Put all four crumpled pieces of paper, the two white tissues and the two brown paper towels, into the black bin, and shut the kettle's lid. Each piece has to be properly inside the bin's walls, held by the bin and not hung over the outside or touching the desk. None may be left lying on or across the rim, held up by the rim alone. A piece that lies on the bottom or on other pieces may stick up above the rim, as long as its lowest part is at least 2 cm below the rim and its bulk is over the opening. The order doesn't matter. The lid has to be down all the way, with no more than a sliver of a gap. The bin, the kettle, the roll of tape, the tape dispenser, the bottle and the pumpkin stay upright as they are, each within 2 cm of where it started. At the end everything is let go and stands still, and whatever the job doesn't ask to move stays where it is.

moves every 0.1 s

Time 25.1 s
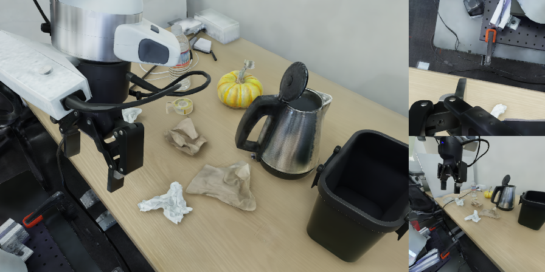C545 R461586313478594475422498562088e375491272

R504505504500505499500
R508510508501510498500
R509512509502515498500
R508510507502518497500
R507508506502518497500
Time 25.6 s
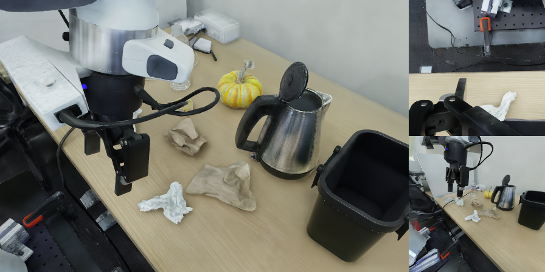C545 R465590316477596482439500579088e377489276

R506510507502518497500
R507513508501519497500
R508512508501519497500
R508513509501518497495
R509513509502518496495
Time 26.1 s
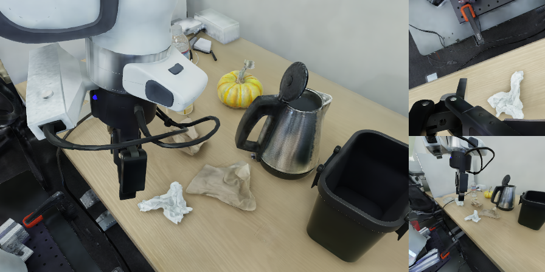C545 R469595320479597492469501595084e379487280

R510515510502518496500
R510515510502519496500
R510515510501519497500
R510515510501518497500
R509513508500518497500
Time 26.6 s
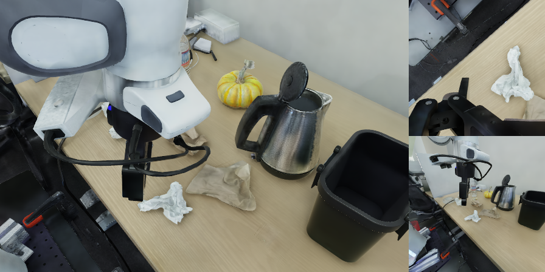C545 R474603325484599501504499600083e383486284

R508511507499519496500
R507511507498519496500
R507511508498518497500
R508512507498518497500
R509511507498519497500
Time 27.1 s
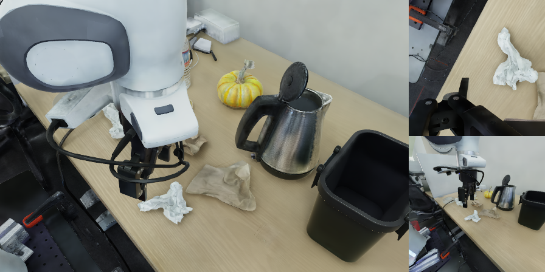C545 R478608328491600503538501592083e386484289

R508512508498519496500
R508512508498518496500
R508512507498517497500
R507510506499514498500
R506508505499511498500
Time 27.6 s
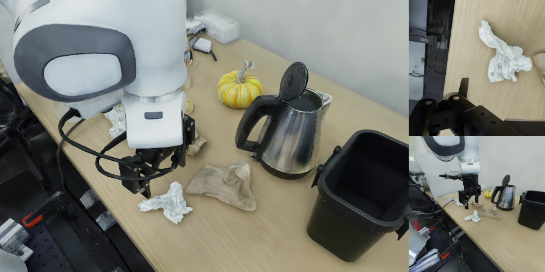C545 R482613332497600501564501577083e391483294

R503504503499506499500
R502504502499505499495
R504504502500507498495
R505506503499508498500
R504507503499509499500
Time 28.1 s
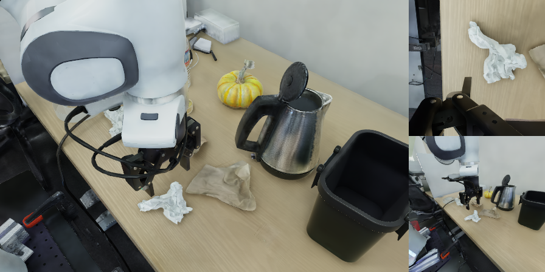C545 R483616333499600501574500568078e393482297

R504505503499507499500
R503503501500503499500
hold
hold
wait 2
R500507500
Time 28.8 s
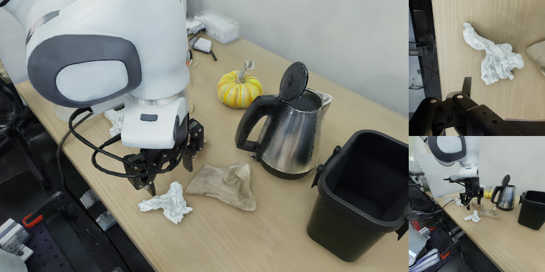C545 R484617334500600500576500564078e396482298

R500515500
R499528501500502500500
R500535501
R500535501
R501531501
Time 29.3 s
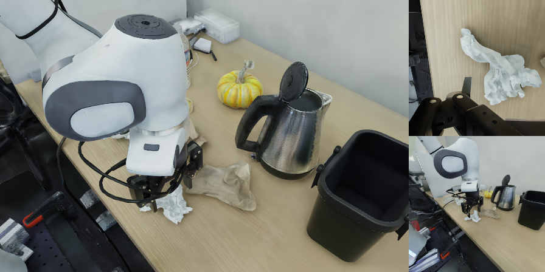C545 R484631333500600500577500563078e408482303

R501522501
R501517501
R501509500499501500460
R501504500499501500460
R501500501500500500460
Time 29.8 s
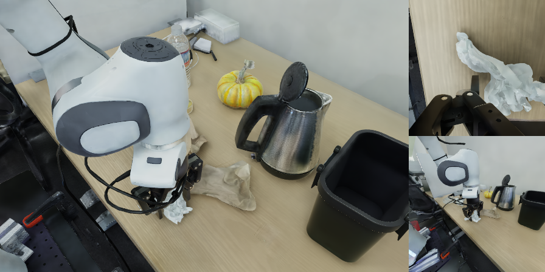C545 R484637334500600500578500563064e416483306

R500499500500500500460
R500500500500500500460
R499500500500500500460
R499495500500500500464
R500488500500500500464
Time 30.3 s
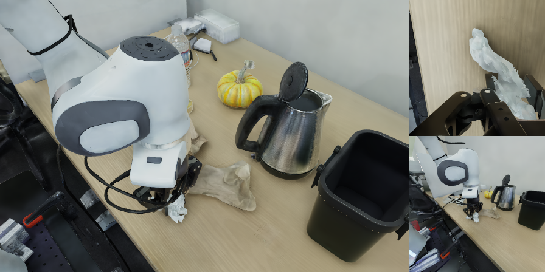C545 R484636334500600500578500563037e413483305

R500473500500500500464
R499464500
R499459500
R499461500
R499478501
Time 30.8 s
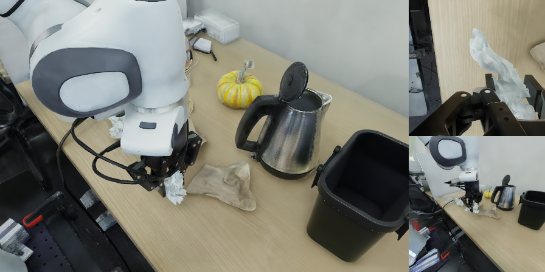C545 R484619333501600500578500563037e397482299

R499493501
R499504501
R501502501
hold
hold
R503497501
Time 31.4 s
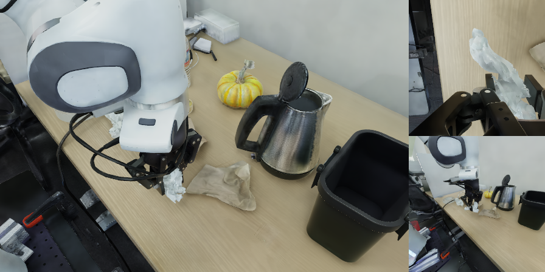C545 R484618333500600500578500563037e396482299

R505496501500499500490
R519486500500496501490
R531478498500494501490
R545470497500493501490
R546469496499492501490
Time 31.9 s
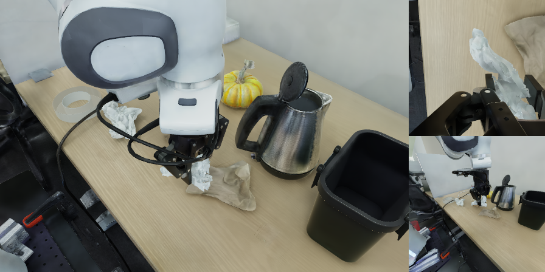C545 R498608333501600501572499570037e401482299

R546469498499492500490
R546469497499493500490
R541473497499493501490
R536476497499493501490
R533480498500494501490
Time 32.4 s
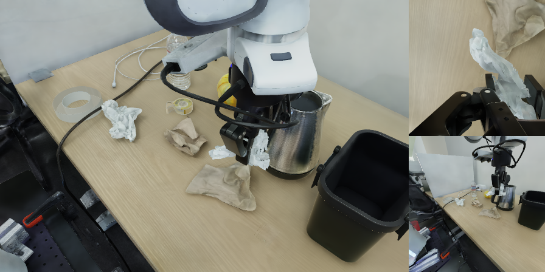C545 R520594332501600500562499579037e412483302

R531482498500494501490
R531484498500494501490
R532484500500494500490
R533488499500495500490
R535492498500496501490
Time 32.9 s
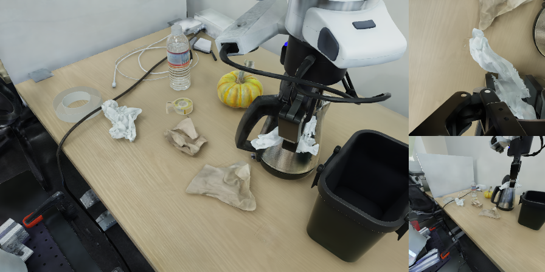C545 R536586331501600500553499585037e423485305

R536495498499496501490
R536499499500496501490
R534501499500495501490
R535505498500495501490
R537505499500495500490
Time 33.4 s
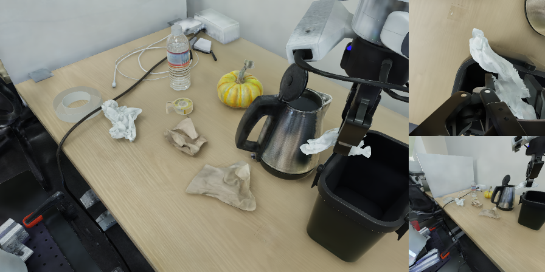C545 R554587329500600500546500589037e438491309

R536504500500495500490
R535503498500495501490
R533509498500496501490
R531516499500496501490
R519527500
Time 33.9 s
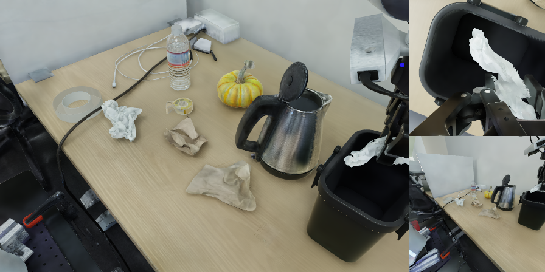C545 R571593328500600500538500592037e453501312

R509532500
R502534500
R501535500
R501535500
R501536501
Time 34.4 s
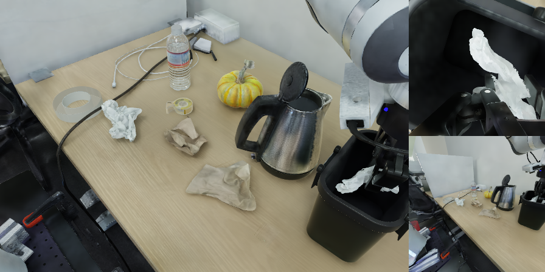C545 R572611328499600500538501593037e459507313

R500535500
R500535500
R501532500
R501529501
R501521501
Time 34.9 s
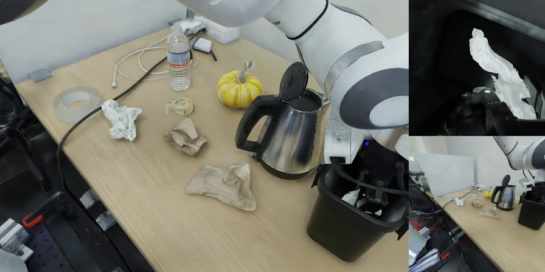C545 R572626328499600500538500593037e463512314

R500516500
R500507500501500500520
R500503500500500500520
R500499500500500500520
R500497500500500500512
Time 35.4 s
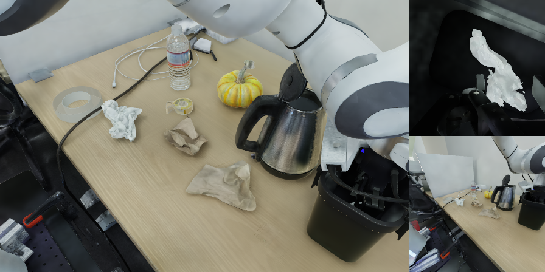C545 R572630328500600500538500593055e464513315

R500497500
R500497500
R499488500
R499479499
R499459499
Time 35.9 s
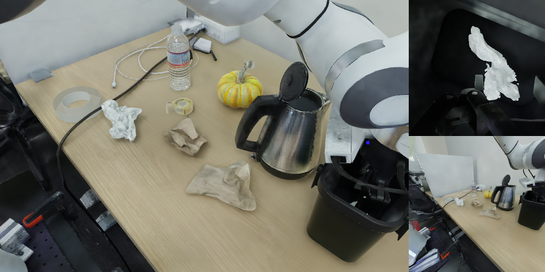C545 R572623329500600501538499593057e462511314

R499449499
R498443499
R498443499
R499444498
R499444499
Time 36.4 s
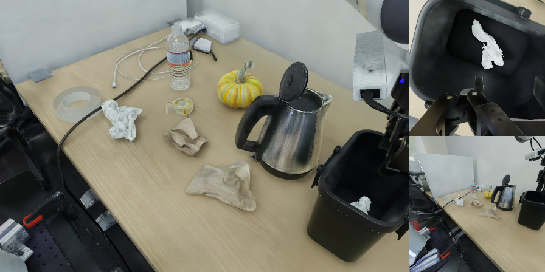C545 R572594329500600501538499593057e455503312

R499468499
R499492499
R501508499
R502503499
R500497499
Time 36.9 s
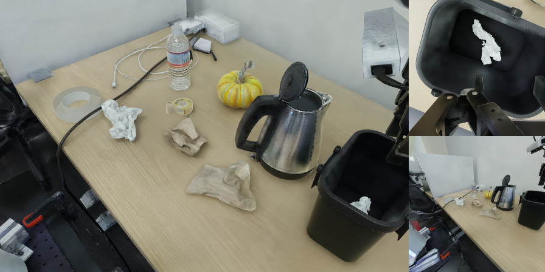C545 R572589329500600501538500593057e454502312

R499499499
hold
hold
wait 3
R497500500
R494500501
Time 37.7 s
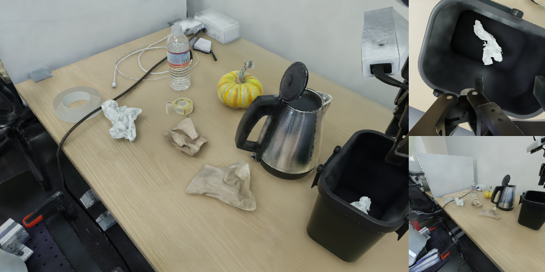C545 R572589329499600500538500593057e453501312

R480499504500503500500
R468499507500506499500
R462499507500506499500
R463500506500505499508
R465501505500506500508
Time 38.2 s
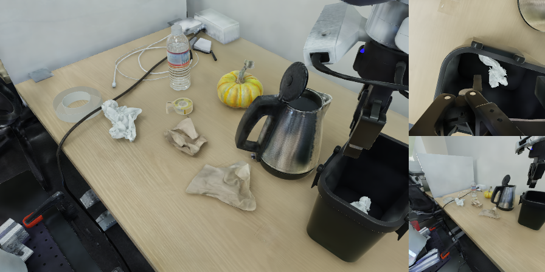C545 R556589332500600500547500588062e441493311

R464501506500506500505
R463500508500506500505
R464501508500506499505
R465501508500506499500
R465503509500506500500
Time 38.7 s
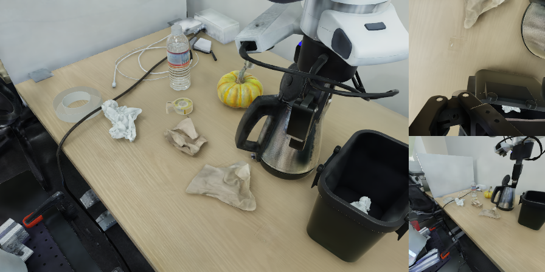C545 R538589337500600500556500583070e427486308

R465502510500506500500
R466503511500506500500
R466504513500506499507
R467505514500506500507
R467506515500505500505
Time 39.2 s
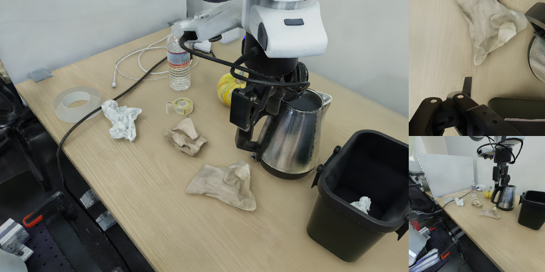C545 R521591344499600500565500576077e416483304

R469508517500505500500
R471509518500505499500
R472511519500505499500
R475512520500506499507
R476513521500506500507
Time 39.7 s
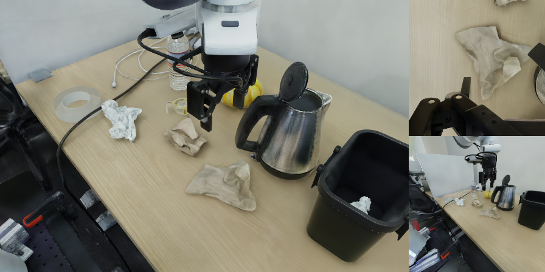C545 R507597354500600500573500569081e410482304

R477514523500506500500
R478515524500506500500
R480517525500506500500
R481518525500507500500
R483519526500507500500
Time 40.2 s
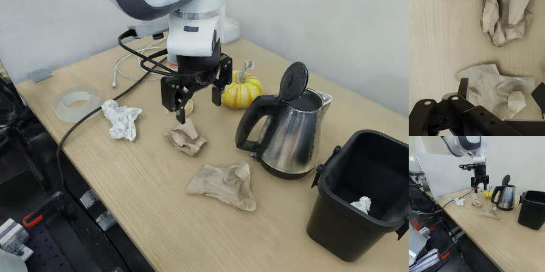C545 R496605367500600500580500560084e410483307

R483518526500506500500
R485517524501505500500
R491511515501503500500
R493509511500503500500
R493508511500504500500
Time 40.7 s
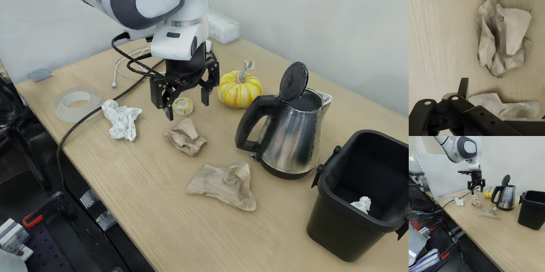C545 R491611376500600500585500553084e413483310

R492509514
R494508510500502500500
R496505507
R497504507
R497504506500501500500
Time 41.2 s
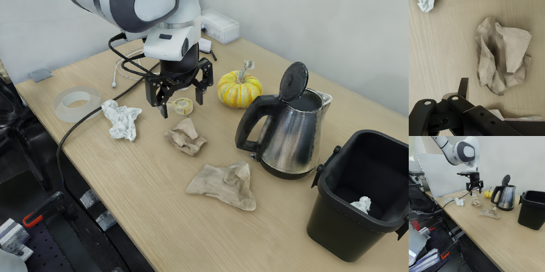C545 R488615381500600500586500551084e415484313

R498504505
R497504506500502500500
R497504506
R498503503
hold
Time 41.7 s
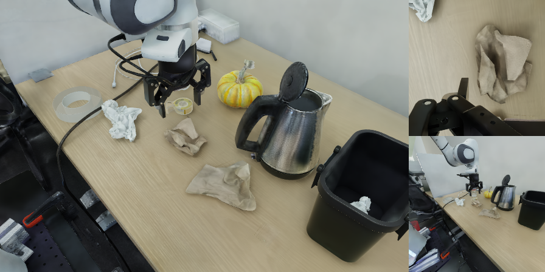C545 R487616383500600500587500549084e416485314

hold
hold
R500507501500499500500
R500513501500497500500
R500527501500495500500
R501534501500494500500
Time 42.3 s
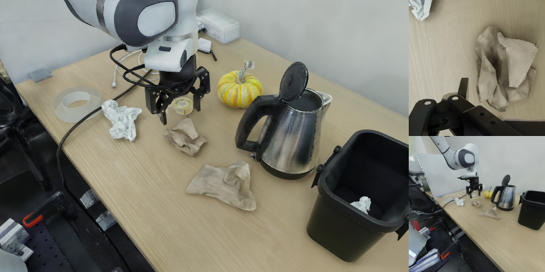C545 R486623383500600500584500554084e420486317

R501535501500496500500
R501531501
R501521501
R500517501
R500509501500500500460
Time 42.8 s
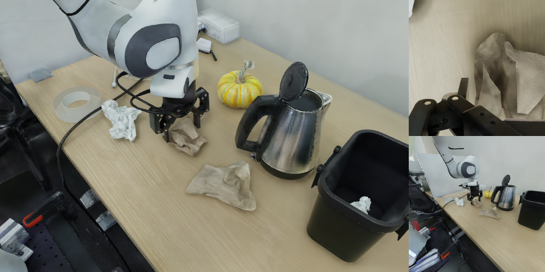C545 R486636383500600500583500556082e428490323

R501504500500500500460
R501499500500500500460
R500498500500500500460
R499500499500500500460
R499501499500500500460
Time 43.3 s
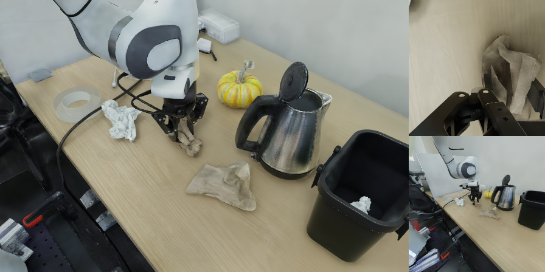C545 R487636383500600500583500556037e428490323

R499501499500500500461
R499500499500500500466
R499495499500500500467
R499489499500500500467
R499474500
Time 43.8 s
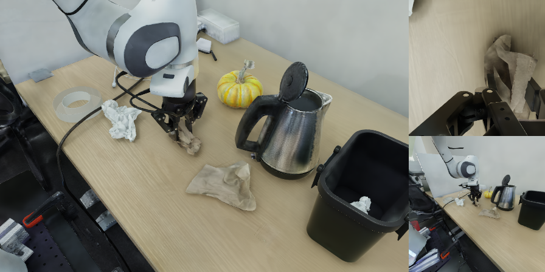C545 R487634383500600500583499556033e426489321

R500463501
R499457500
R499459500
R499477501
R500493501
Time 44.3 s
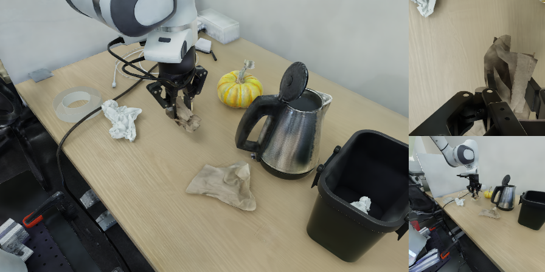C545 R487617383501600500583499556033e416485314

R500503501
R501501502
R501498501
R501498501
hold
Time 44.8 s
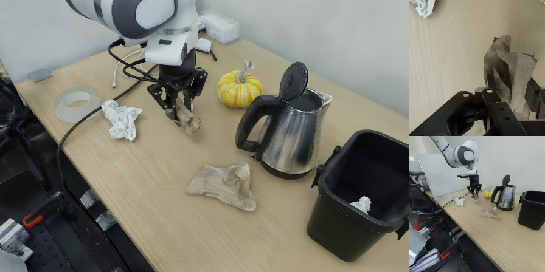C545 R487618383500600500583500556033e417485315

hold
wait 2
R504494494500498500490
R508488489500496500490
R517476476500492500490
R522469469500489500490
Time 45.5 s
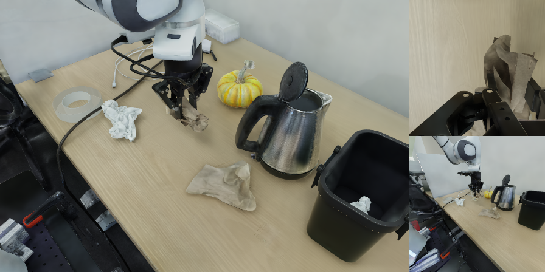C545 R491611377501600500578499563033e414484311

R526465463500488501490
R526465464500487501490
R524469468500487500490
R523471470500488500490
R521476473499489500490
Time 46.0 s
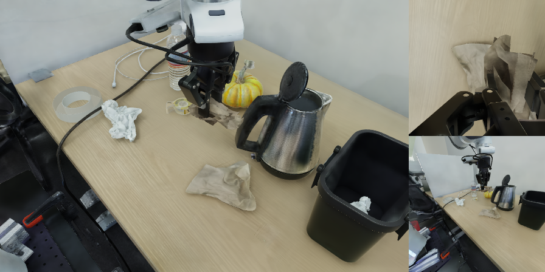C545 R503596361500600501563499578033e408482303

R521480475499490500490
R521484476499490500490
R522485476500490500490
R525488476500492500490
R527492477500493500490
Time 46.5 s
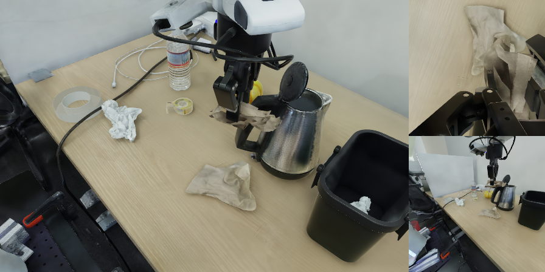C545 R514586347500600501548499588033e408482301

R528495479499492500490
R530498480499492500490
R530500481499492501490
R532504482500492501490
R534504485500492500490
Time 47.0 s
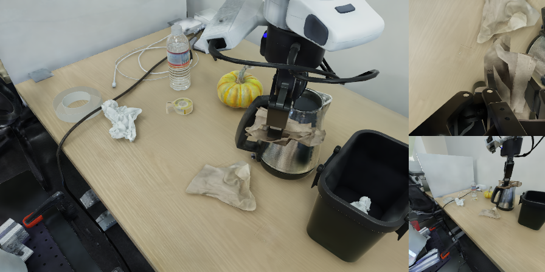C545 R530585336500600500533500594033e419484304

R534504486500492500490
R534504488500492500490
R535504490500492500490
R536503492500492500490
R535503494500491501490
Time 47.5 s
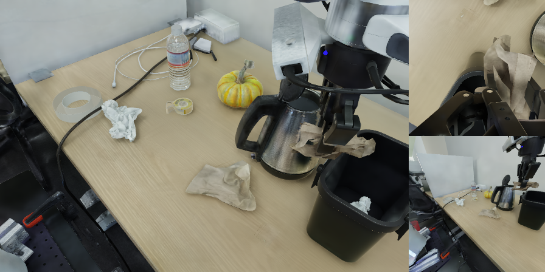C545 R547587330500600500517500598033e432488308

R537504494500491501490
R538504494500492500490
R537503496500492500490
R534508497499492500490
R533513497499492500490
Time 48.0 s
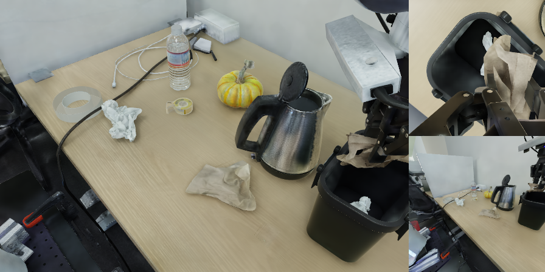C545 R565590327500600500502500600033e447497312

R522525498500495500490
R512532498
R504536499
R503537501
R502537501
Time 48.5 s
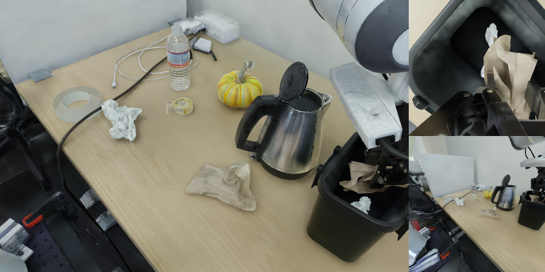C545 R569604327500600501499499600033e454503314

R502533500
R501530500
R501523500
R502518499
R502509499500500500514
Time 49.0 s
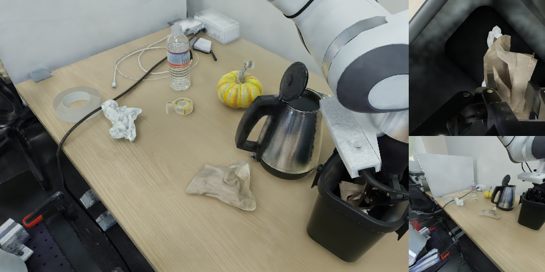C545 R569618326500600501499499600033e458506315

R501504500500500500512
R501500500499500500512
R501498500499500500505
R501498499
R500499499
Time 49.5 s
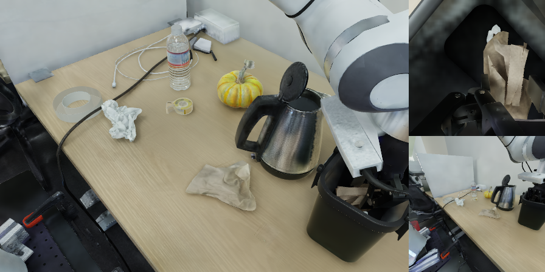C545 R570618327500600501499499600045e458507315

R500489499
R500478499
R499458499
R499449498
R499444499
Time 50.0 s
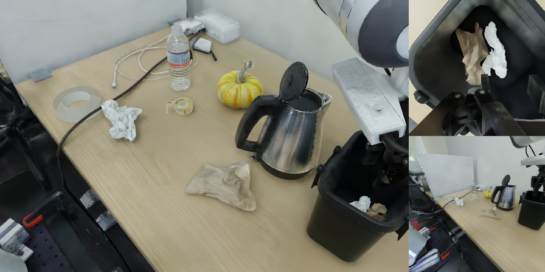C545 R569599327500600501499499600045e454502314

R500445499
R500470499
R501493498
R502509498
R503505499
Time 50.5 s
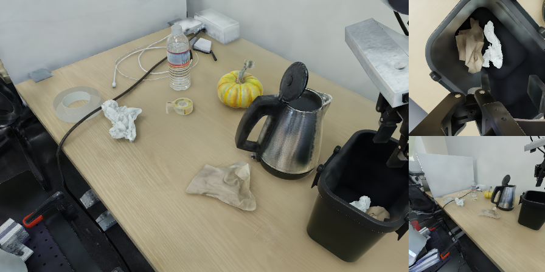C545 R569589327499600501499499600045e452500313

hold
hold
hold
hold
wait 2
R494500502500498500500
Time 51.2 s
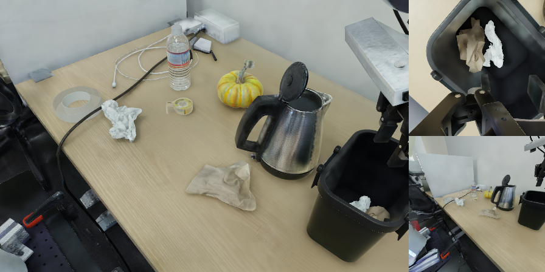C545 R569589327499600500498500600045e450499313

R488500504500495500500
R476500508500492499500
R468501510501489499500
R463504512501488500506
R465505511500487500506
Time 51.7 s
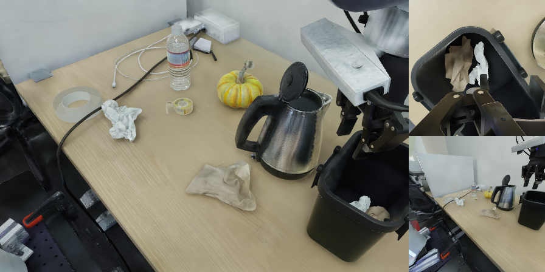C545 R556590332499600500481500598049e441493311

R468505512500487499500
R467506513500486499500
R466506512500484500500
R467507511500484500504
R467507512501485500500
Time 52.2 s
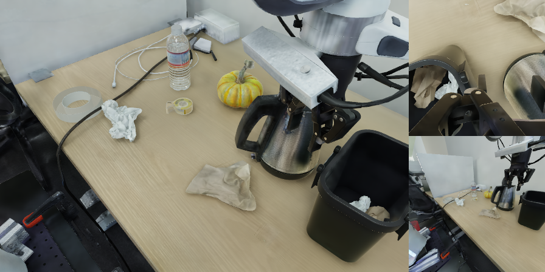C545 R539593339499600500454500589053e429487309

R467507512501486499507
R467507513500486499500
R467507513500486499500
R467507513500487500500
R468507512500487500500
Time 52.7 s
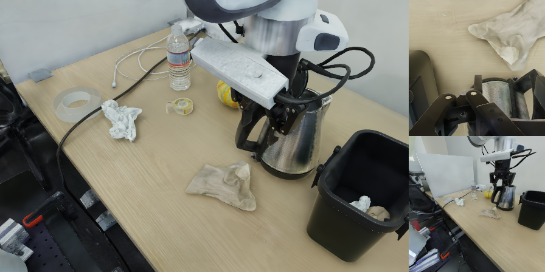C545 R522597346500600500433500574058e419484306

R468507512500486500500
R468508513501486500506
R468508513501487499506
R468507515501487499506
R468507516500486500500
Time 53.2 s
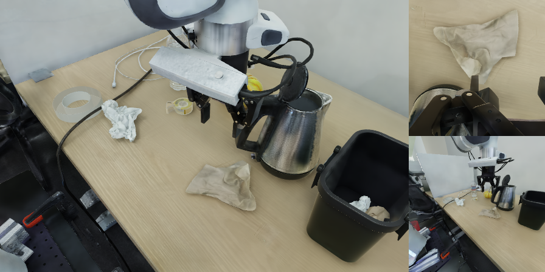C545 R506602354500600500416500555065e411482304

R469507515500486500500
R471507515500487500500
R469508516501487500500
R469507517501486500500
R470507518501486500500
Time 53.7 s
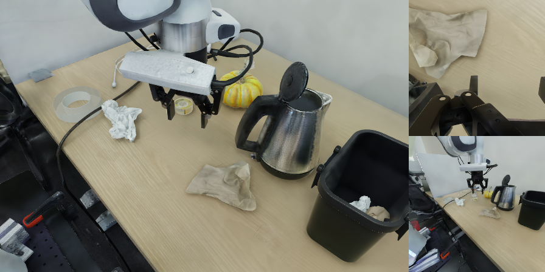C545 R490606362500600500405500531066e405482302

R470507518500487500500
R471507519500487500505
R471507519501486500505
R471507519501486500500
R471507519501487500500
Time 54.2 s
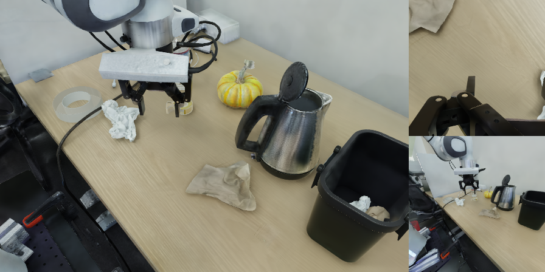C545 R475610373500600500400500506071e403482302

R471507519501487500500
R471508519501487500500
R471508519500487500500
R471508520500486500500
R475507518500487500500
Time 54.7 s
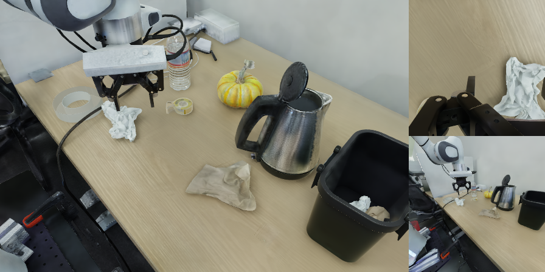C545 R460613383500600499402500481071e402482303

R479507515501490500500
R483505512501492500500
R490503507500496501500
R493503505500497501505
R493502506500496500505
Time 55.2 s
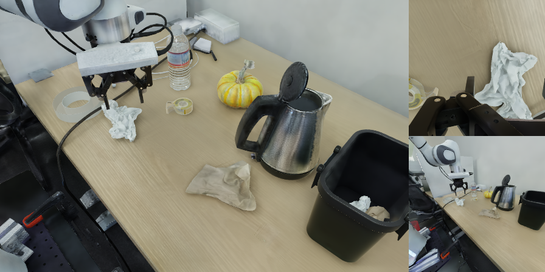C545 R454616388500600500405500470074e402482305

R490503507500496500500
R492502506500497500500
R495502504500497500500
R495502505500497500500
R493502505500497500500
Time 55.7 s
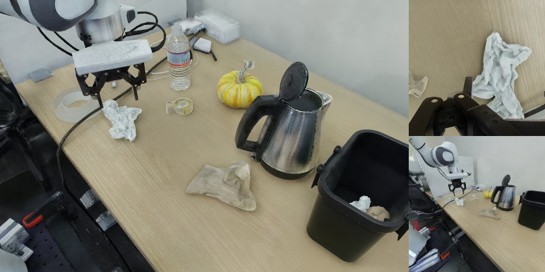C545 R450616390500600500407500464076e402482306

R494502505500497500500
R497501503
hold
hold
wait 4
R500506501
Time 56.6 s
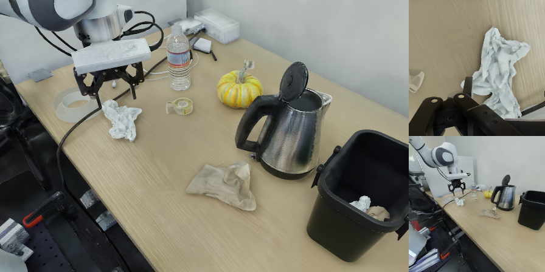C545 R449617391500600500408500462076e403482307

R501513501
R502526501
R502533501500501500500
R501534501
R501531502
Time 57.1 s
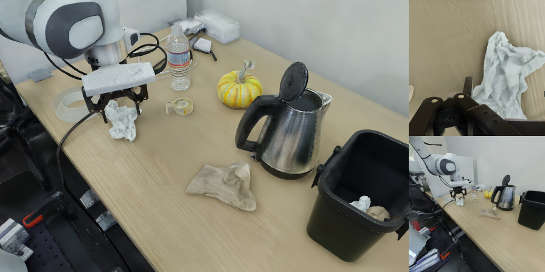C545 R449630392499600500407499463076e410484316

R501522501
R500517500
R500507500500500500460
R500503500500500500460
R501499500500500500460
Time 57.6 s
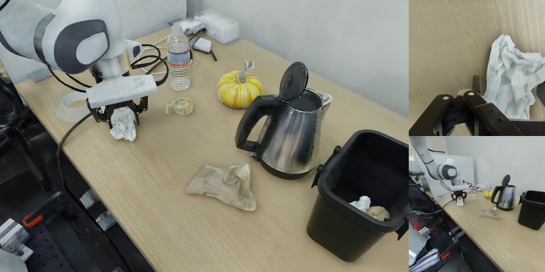C545 R450637392500600500407500463057e414486322

R500499499500500500460
R500500499500500500460
R499501499500500500460
R499494499500500500466
R499488500500500500473
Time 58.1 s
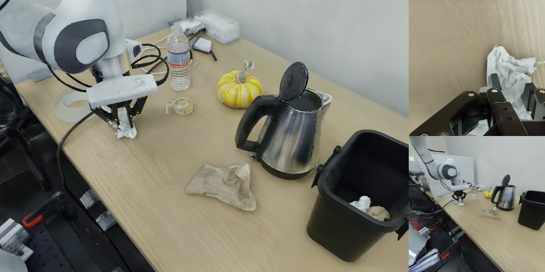C545 R450636392500600500407500463026e413486320

R499473499500500500475
R499464499500500500475
R499459499500500500475
R498460499
R499478500
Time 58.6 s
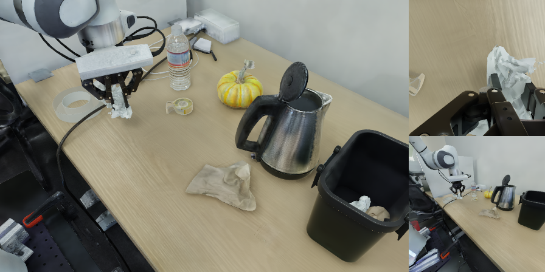C545 R450619392500600500407500462025e405483309

R499493499
R500504500
hold
hold
hold
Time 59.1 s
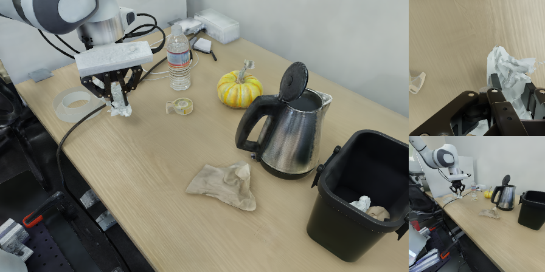C545 R450618392500600500407500463025e404482308

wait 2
R505494496500502500490
R511490492500504500490
R524479482500507500490
R532473477500509500490
R538467472500511500490
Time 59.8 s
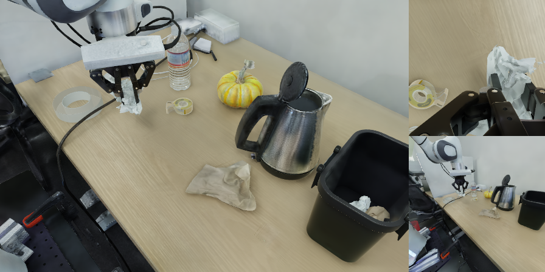C545 R460609384500600501403500474025e401482301

R537467472499511500490
R538468472499511500490
R539468473499511500490
R539467473499511500490
R538467472499511499490
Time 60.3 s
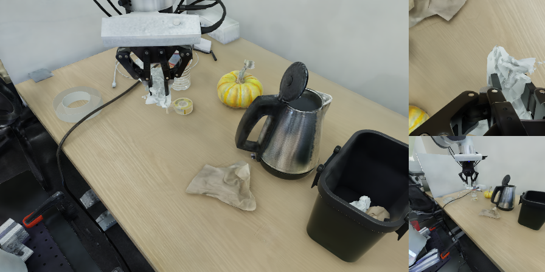C545 R480592370499600501400499495025e397482295

R537468473499511499490
R537469472499511500490
R535471475499510500490
R533474478499509500490
R528480482499509500490
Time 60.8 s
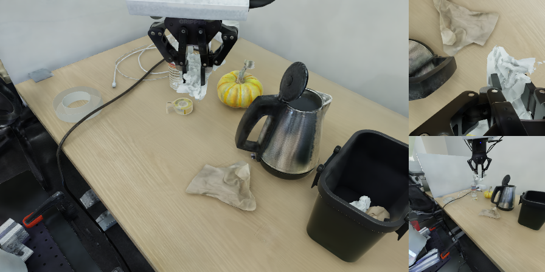C545 R497577357500600501401500514025e398482294

R527483483499508500490
R528485482499508500490
R528486481499509500490
R529488481499509500490
R530491482499507500490
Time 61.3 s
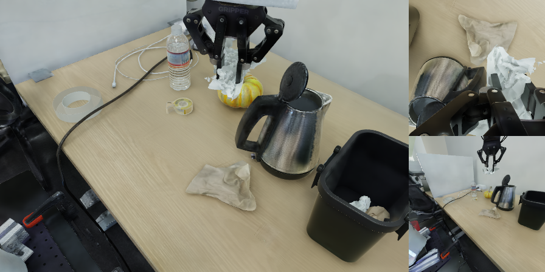C545 R511569347500600501404500529025e403482296

R531494482499507500490
R532496481499506500490
R531501482499507500490
R531505483500507500490
R532508484500507500490
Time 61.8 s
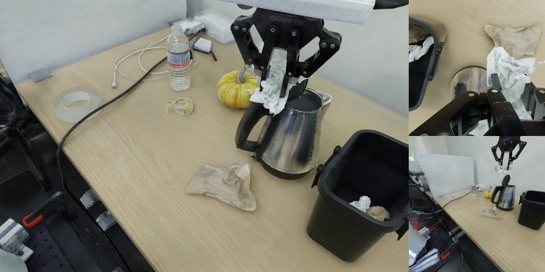C545 R526569337500600500409500541025e413483301

R533510485500507500490
R532511487500507500490
R532513488500507500490
R533514488499507500490
R533515489499508500490
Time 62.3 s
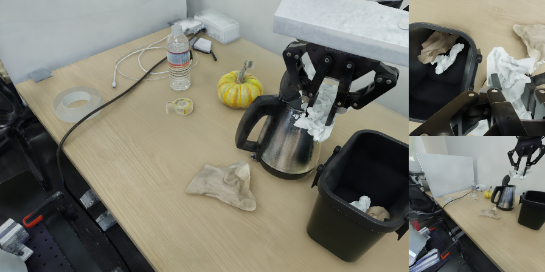C545 R542575330499600500415500552025e426486306

R533516491500508500490
R532517491500507500490
R532517491500507500490
R532518493500507499490
R530521493500507499490
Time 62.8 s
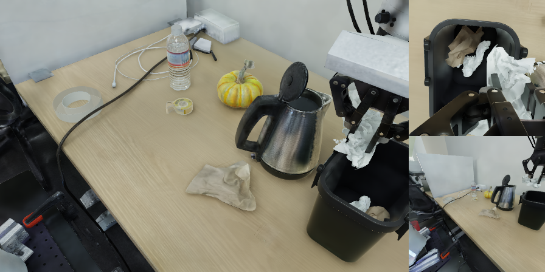C545 R558584325500600500422500563025e440492311

R528523492500507500490
R526524493500507500490
R518529496500504500490
R508534499
R503536500
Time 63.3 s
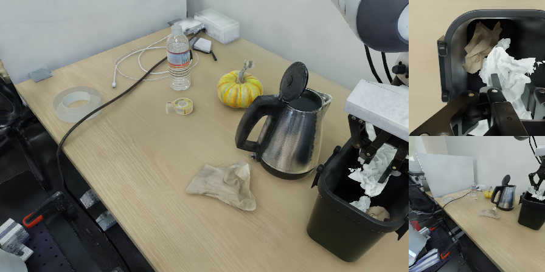C545 R566599323499600500427499568025e450499314

R503533499
R502531499
R501524500
R501518500
R502509500500500499514
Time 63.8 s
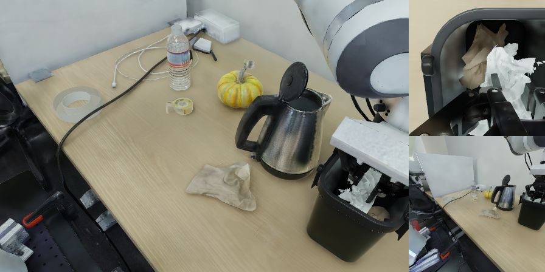C545 R566611323500600500427500568025e453502315

R501504499500500500510
R501500500500501500510
R501499499
R501496500
R500494499
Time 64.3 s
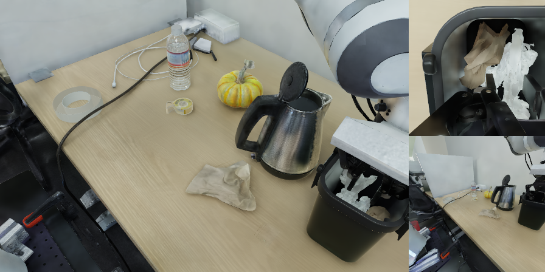C545 R566610323500600500427500569035e454502315

R500479499
R500466499
R499450499
R498445498
R499468498
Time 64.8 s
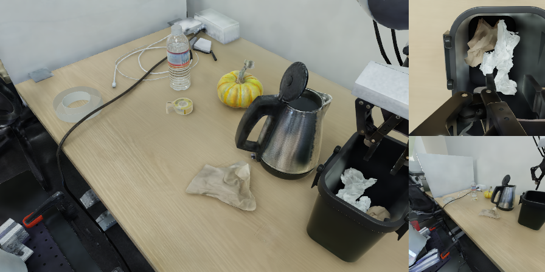C545 R566589323500600501427499569035e449498313

R500493498
R502510499
R503505499
R501498500
hold
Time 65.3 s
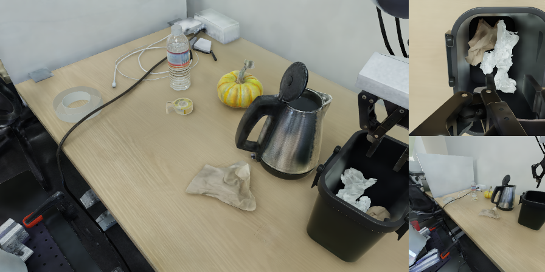C545 R566588323500600500427500569035e448498313

R500502499
R500502499
hold
hold
hold
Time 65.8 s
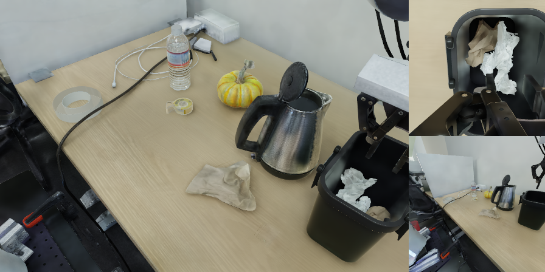C545 R566589322500600500428500569035e448497313

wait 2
R495500505500497499500
R490500510500494499500
R479500517501489498500
R474499520502486497500
R470501521502485496500
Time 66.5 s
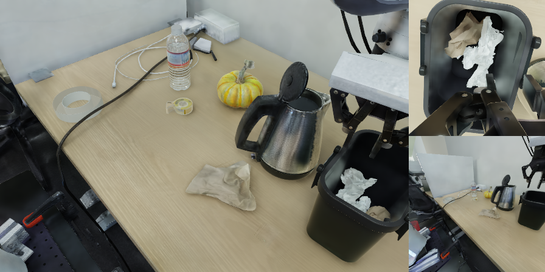C545 R559589330503600502417501555035e441493312

R470503521502484496500
R470507519502485497505
R469509516502487497505
R470510514502489498500
R470515510502489498500
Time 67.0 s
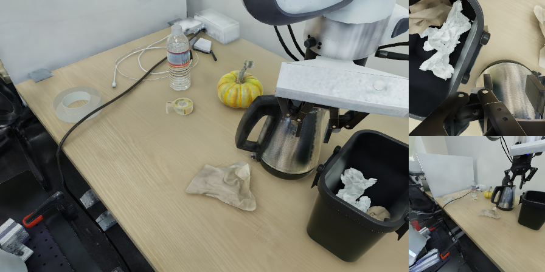C545 R543593340507600506406504532040e429487309

R471520506502489498500
R472523503502490498500
R473523503503487498500
R475523502504483498500
R478523500505485498500
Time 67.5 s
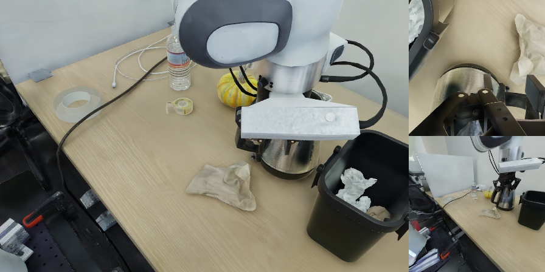C545 R530605341508599512401507508040e423485307

R482520499504489498500
R486515500503491498500
R492508500502495499500
R493507500502496500500
R493506500501495500500
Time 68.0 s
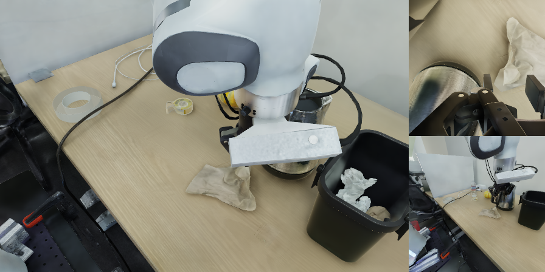C545 R525612341508598516401509495040e422485306

R491508500501496500500
R494507500501497499500
R494505500502497499500
R495505500501497500500
R495505500501498500500
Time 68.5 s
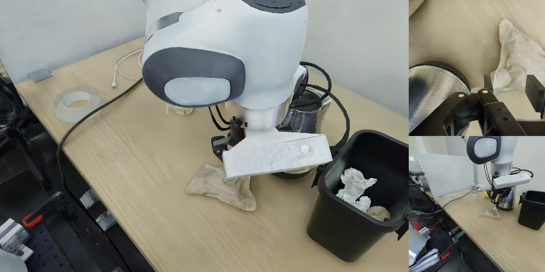C545 R522615341508598517401510489040e422485306

R495505500501498500500
R496504500
R499502500
hold
hold
hold
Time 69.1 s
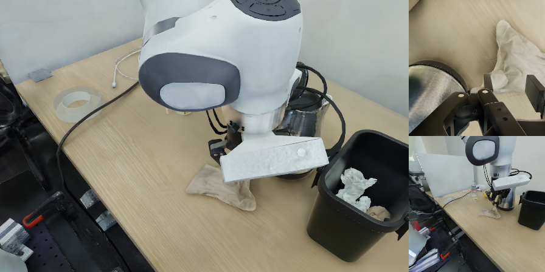C545 R521616341508598518401510488040e422485307

R500506502501497498500
R500512503501494496500
R500525505502491493500
R501532507502489492500
R503533507502494495500
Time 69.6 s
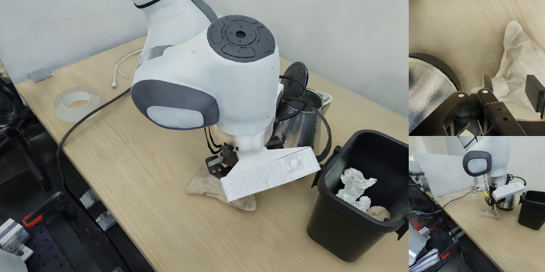C545 R521626343514597521405519475040e427487310

R505530507
R506520507
R504516505
R502508502500500499460
R501503501500500499460
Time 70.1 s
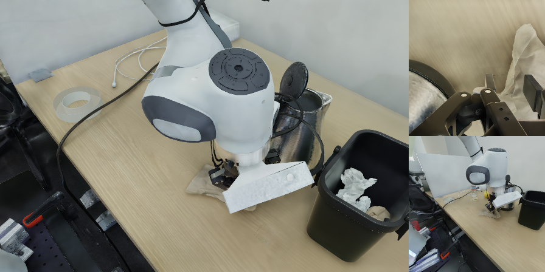C545 R522635345514596522405520475036e435491316

R501499500500500500464
R500499500501500500474
R500499500500500500484
R500500500500500500488
R499494499500500500488
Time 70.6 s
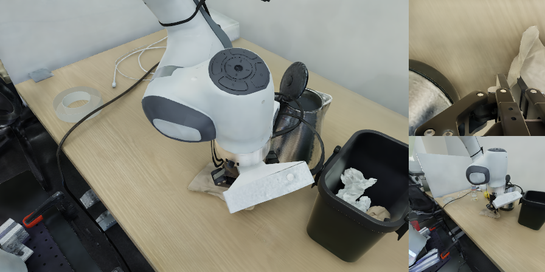C545 R523635345515596522405520475012e434490315

R498488497500500500488
R495475494
R493466491
R492461490
R492463490
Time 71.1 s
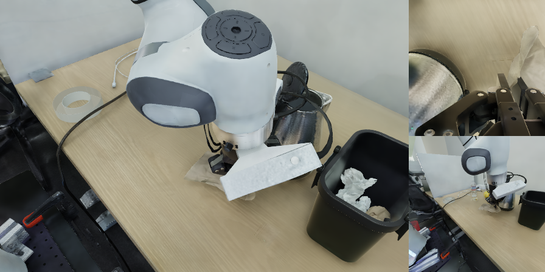C545 R521620342515596522406521475012e424485308

R495480494
R497495498
R499505499
R501502500
hold
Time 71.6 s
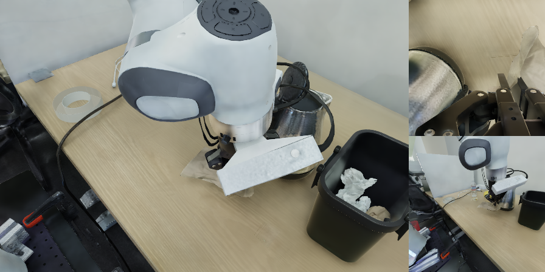C545 R520617341515596522405520475011e420484305

hold
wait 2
R502497499500501501490
R504494497500502501490
R515479490498506502490
R523467484497509503490
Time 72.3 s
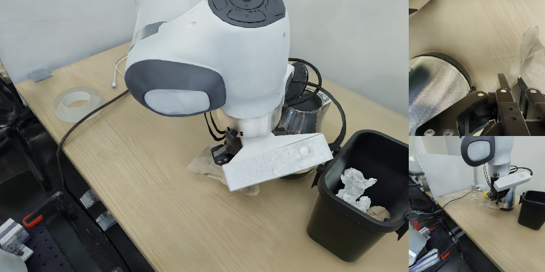C545 R522614340515597521404519479011e420484305

R530457480495511504490
R531457480495512505490
R532458480495513505490
R533458481495513505490
R533463480494514505490
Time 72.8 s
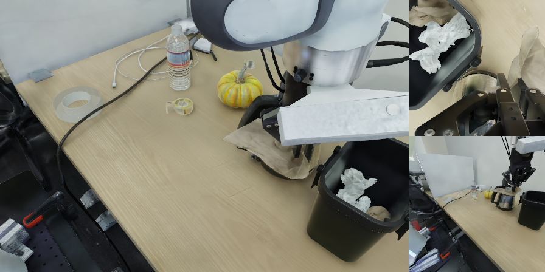C545 R539589328511599510401510503011e421484303

R532468482494515505490
R531477484496511504490
R530483484497507503490
R531498487498507503490
R532510492498507503490
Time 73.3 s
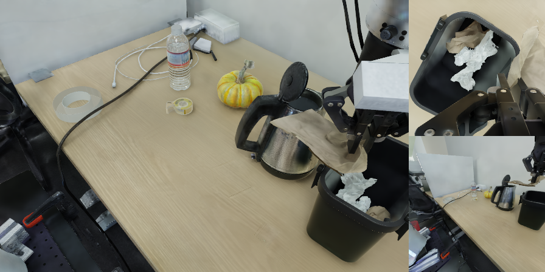C545 R555581320506600503402505521011e433489307

R534518500498508504490
R534517505498509504490
R532513507498509504490
R524521505499506503490
R518528504499504502490
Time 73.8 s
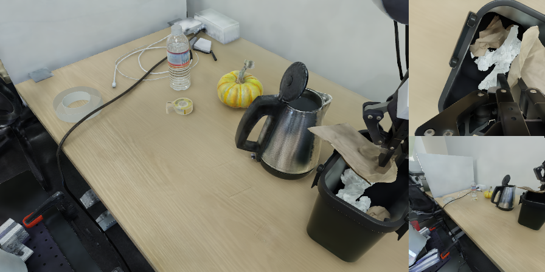C545 R569592322500600500406500534011e451499313

R508534503
R503534503
R498535502
R498532501
R499530502
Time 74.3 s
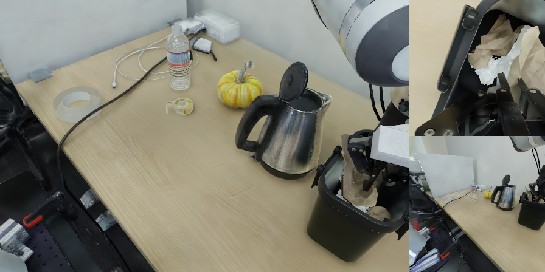C545 R569609324499600500406500535011e456504315

R500523501
R499519501
R498513501501500501514
R497510501500500501513
R499504500500499500513
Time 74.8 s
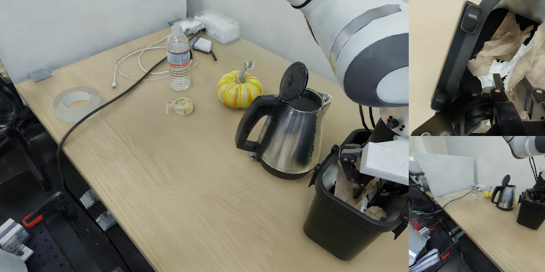C545 R569615324499600500406499535023e457505315

R501499500
R501491498
R500486498
R499469498
R499456499
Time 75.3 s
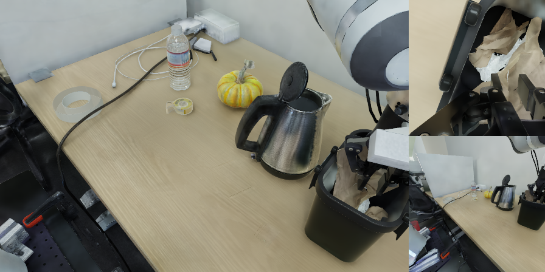C545 R570606324500600501406500534025e455503315

R499445499
R499444498
R500469498
R500492498
R501507499
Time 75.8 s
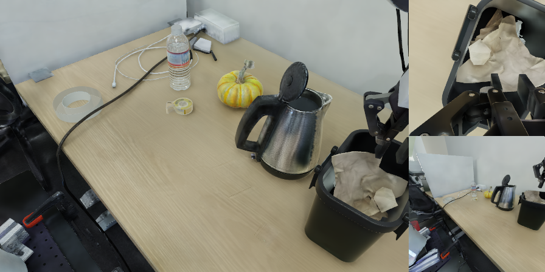C545 R569589324500600500406500534025e451499313

R502504499
R500498500
R499498499
hold
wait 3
R490492506
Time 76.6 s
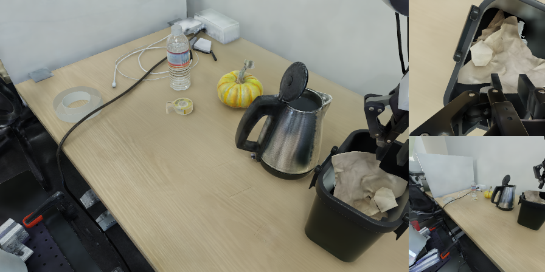C545 R569589324500600500406500534025e450499313

R480485512
R471478517500500500492
R470478517500501500492
R473482515500501500490
R474483516
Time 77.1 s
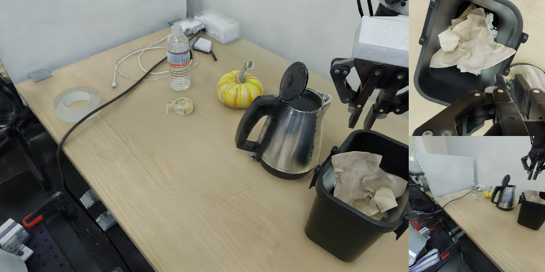C545 R556578333500600500406500535014e439492312

R474484517500500500492
R473484517
R473488520500500500494
R474492523
R475495524
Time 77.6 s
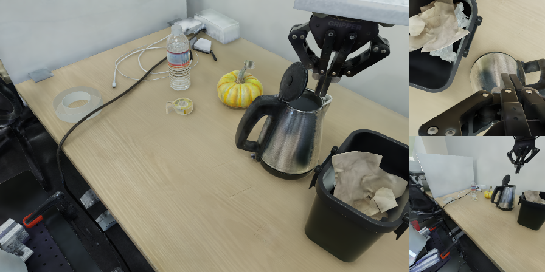C545 R543572344500600500406500535004e429487310

R480500526
R483504528
R486507528
R492505517500500500490
R495503513
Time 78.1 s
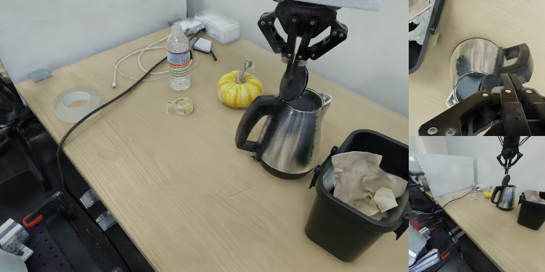C545 R535573356499600500406500535002e426486311

R496504513
R495505518
R497505514
R499503509
R499502508
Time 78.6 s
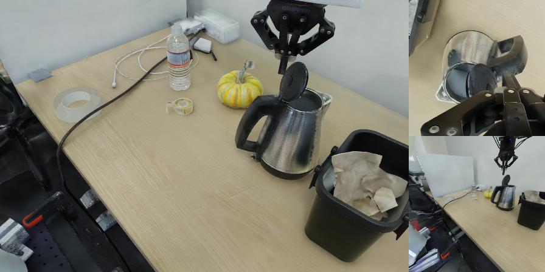C545 R534575362499600500406499535000e426487312

R499502509
R499503508
R499502507
R499502507
R500501505
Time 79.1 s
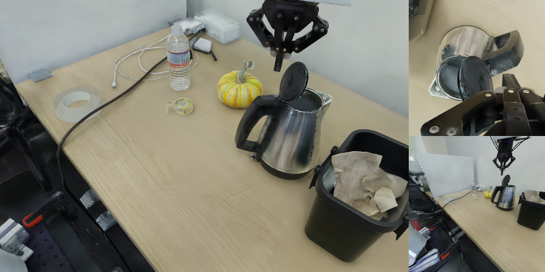C545 R532576365499600500406499535000e426487313

R501501502
hold
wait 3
R506501502
R510501503
R518503504
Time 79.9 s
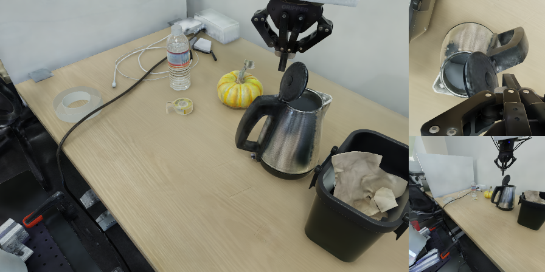C545 R535577366500600500406500535000e429488314

R521504504
R522508504
R519512503
R516516502
R515518502
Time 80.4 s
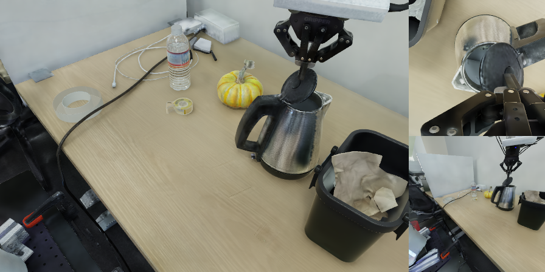C545 R545583367499600500406499535000e437493319

R512521501
R510522501
R507518501
R505514501
R502508501
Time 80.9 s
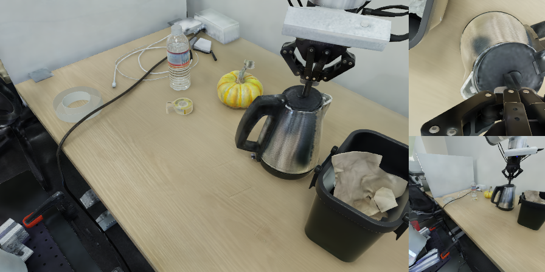C545 R549592368499600500406499535000e442496322

R500505501
R499504500
R499504500
R500504500
R500504501
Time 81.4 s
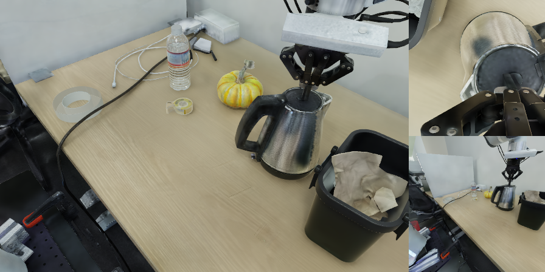C545 R549594368499600500406499535000e442496322

R500499501
R500496501
R499480501500500500540
R498466500500500500540
R495451499500500500540
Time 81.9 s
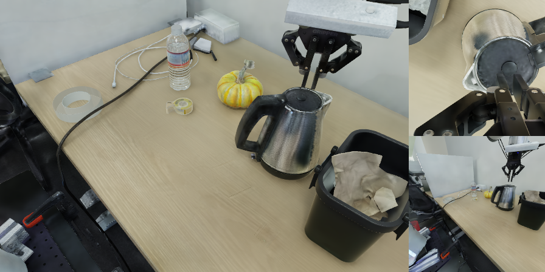C545 R549584368500600501406500535018e441495321

R494447498499500500540
R496469498499500500540
R498491499499500500540
R500507499500500500540
R501503500500500500536
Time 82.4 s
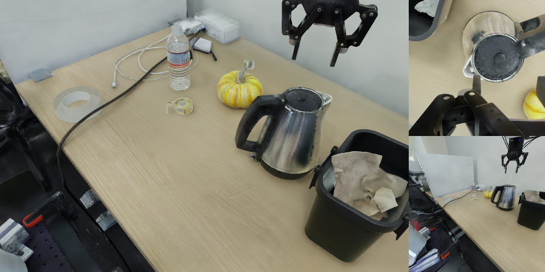C545 R548574368500600500406500535065e438493319

R499498500500500500527
R499498499500500501517
R499500500500500500508
hold
hold
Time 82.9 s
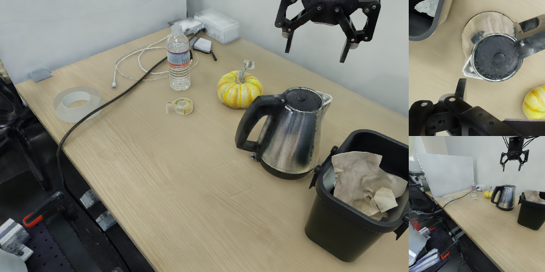C545 R548574368500600500406500535088e438493319

hold
hold
hold
hold
hold
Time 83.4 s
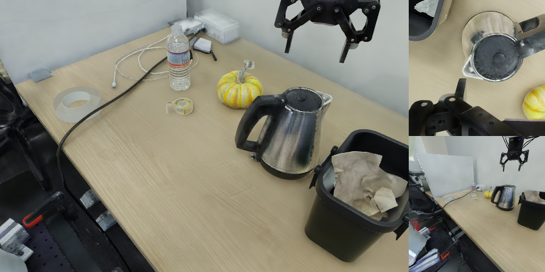C545 R548574368500600500406500535088e438493319

hold
hold
hold
hold
hold
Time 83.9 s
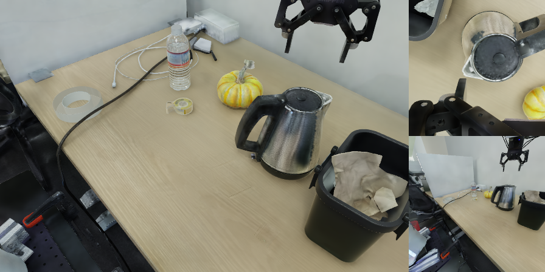C545 R548574368500600500406500535088e438493319

hold
hold
hold
hold
hold
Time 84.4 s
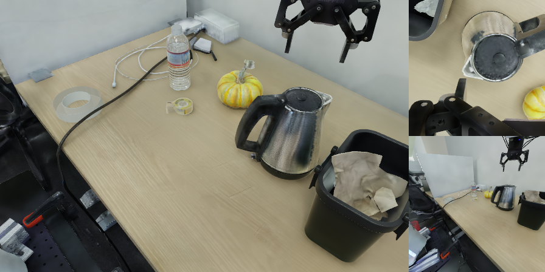C545 R548574368500600500406500535088e438493319

done
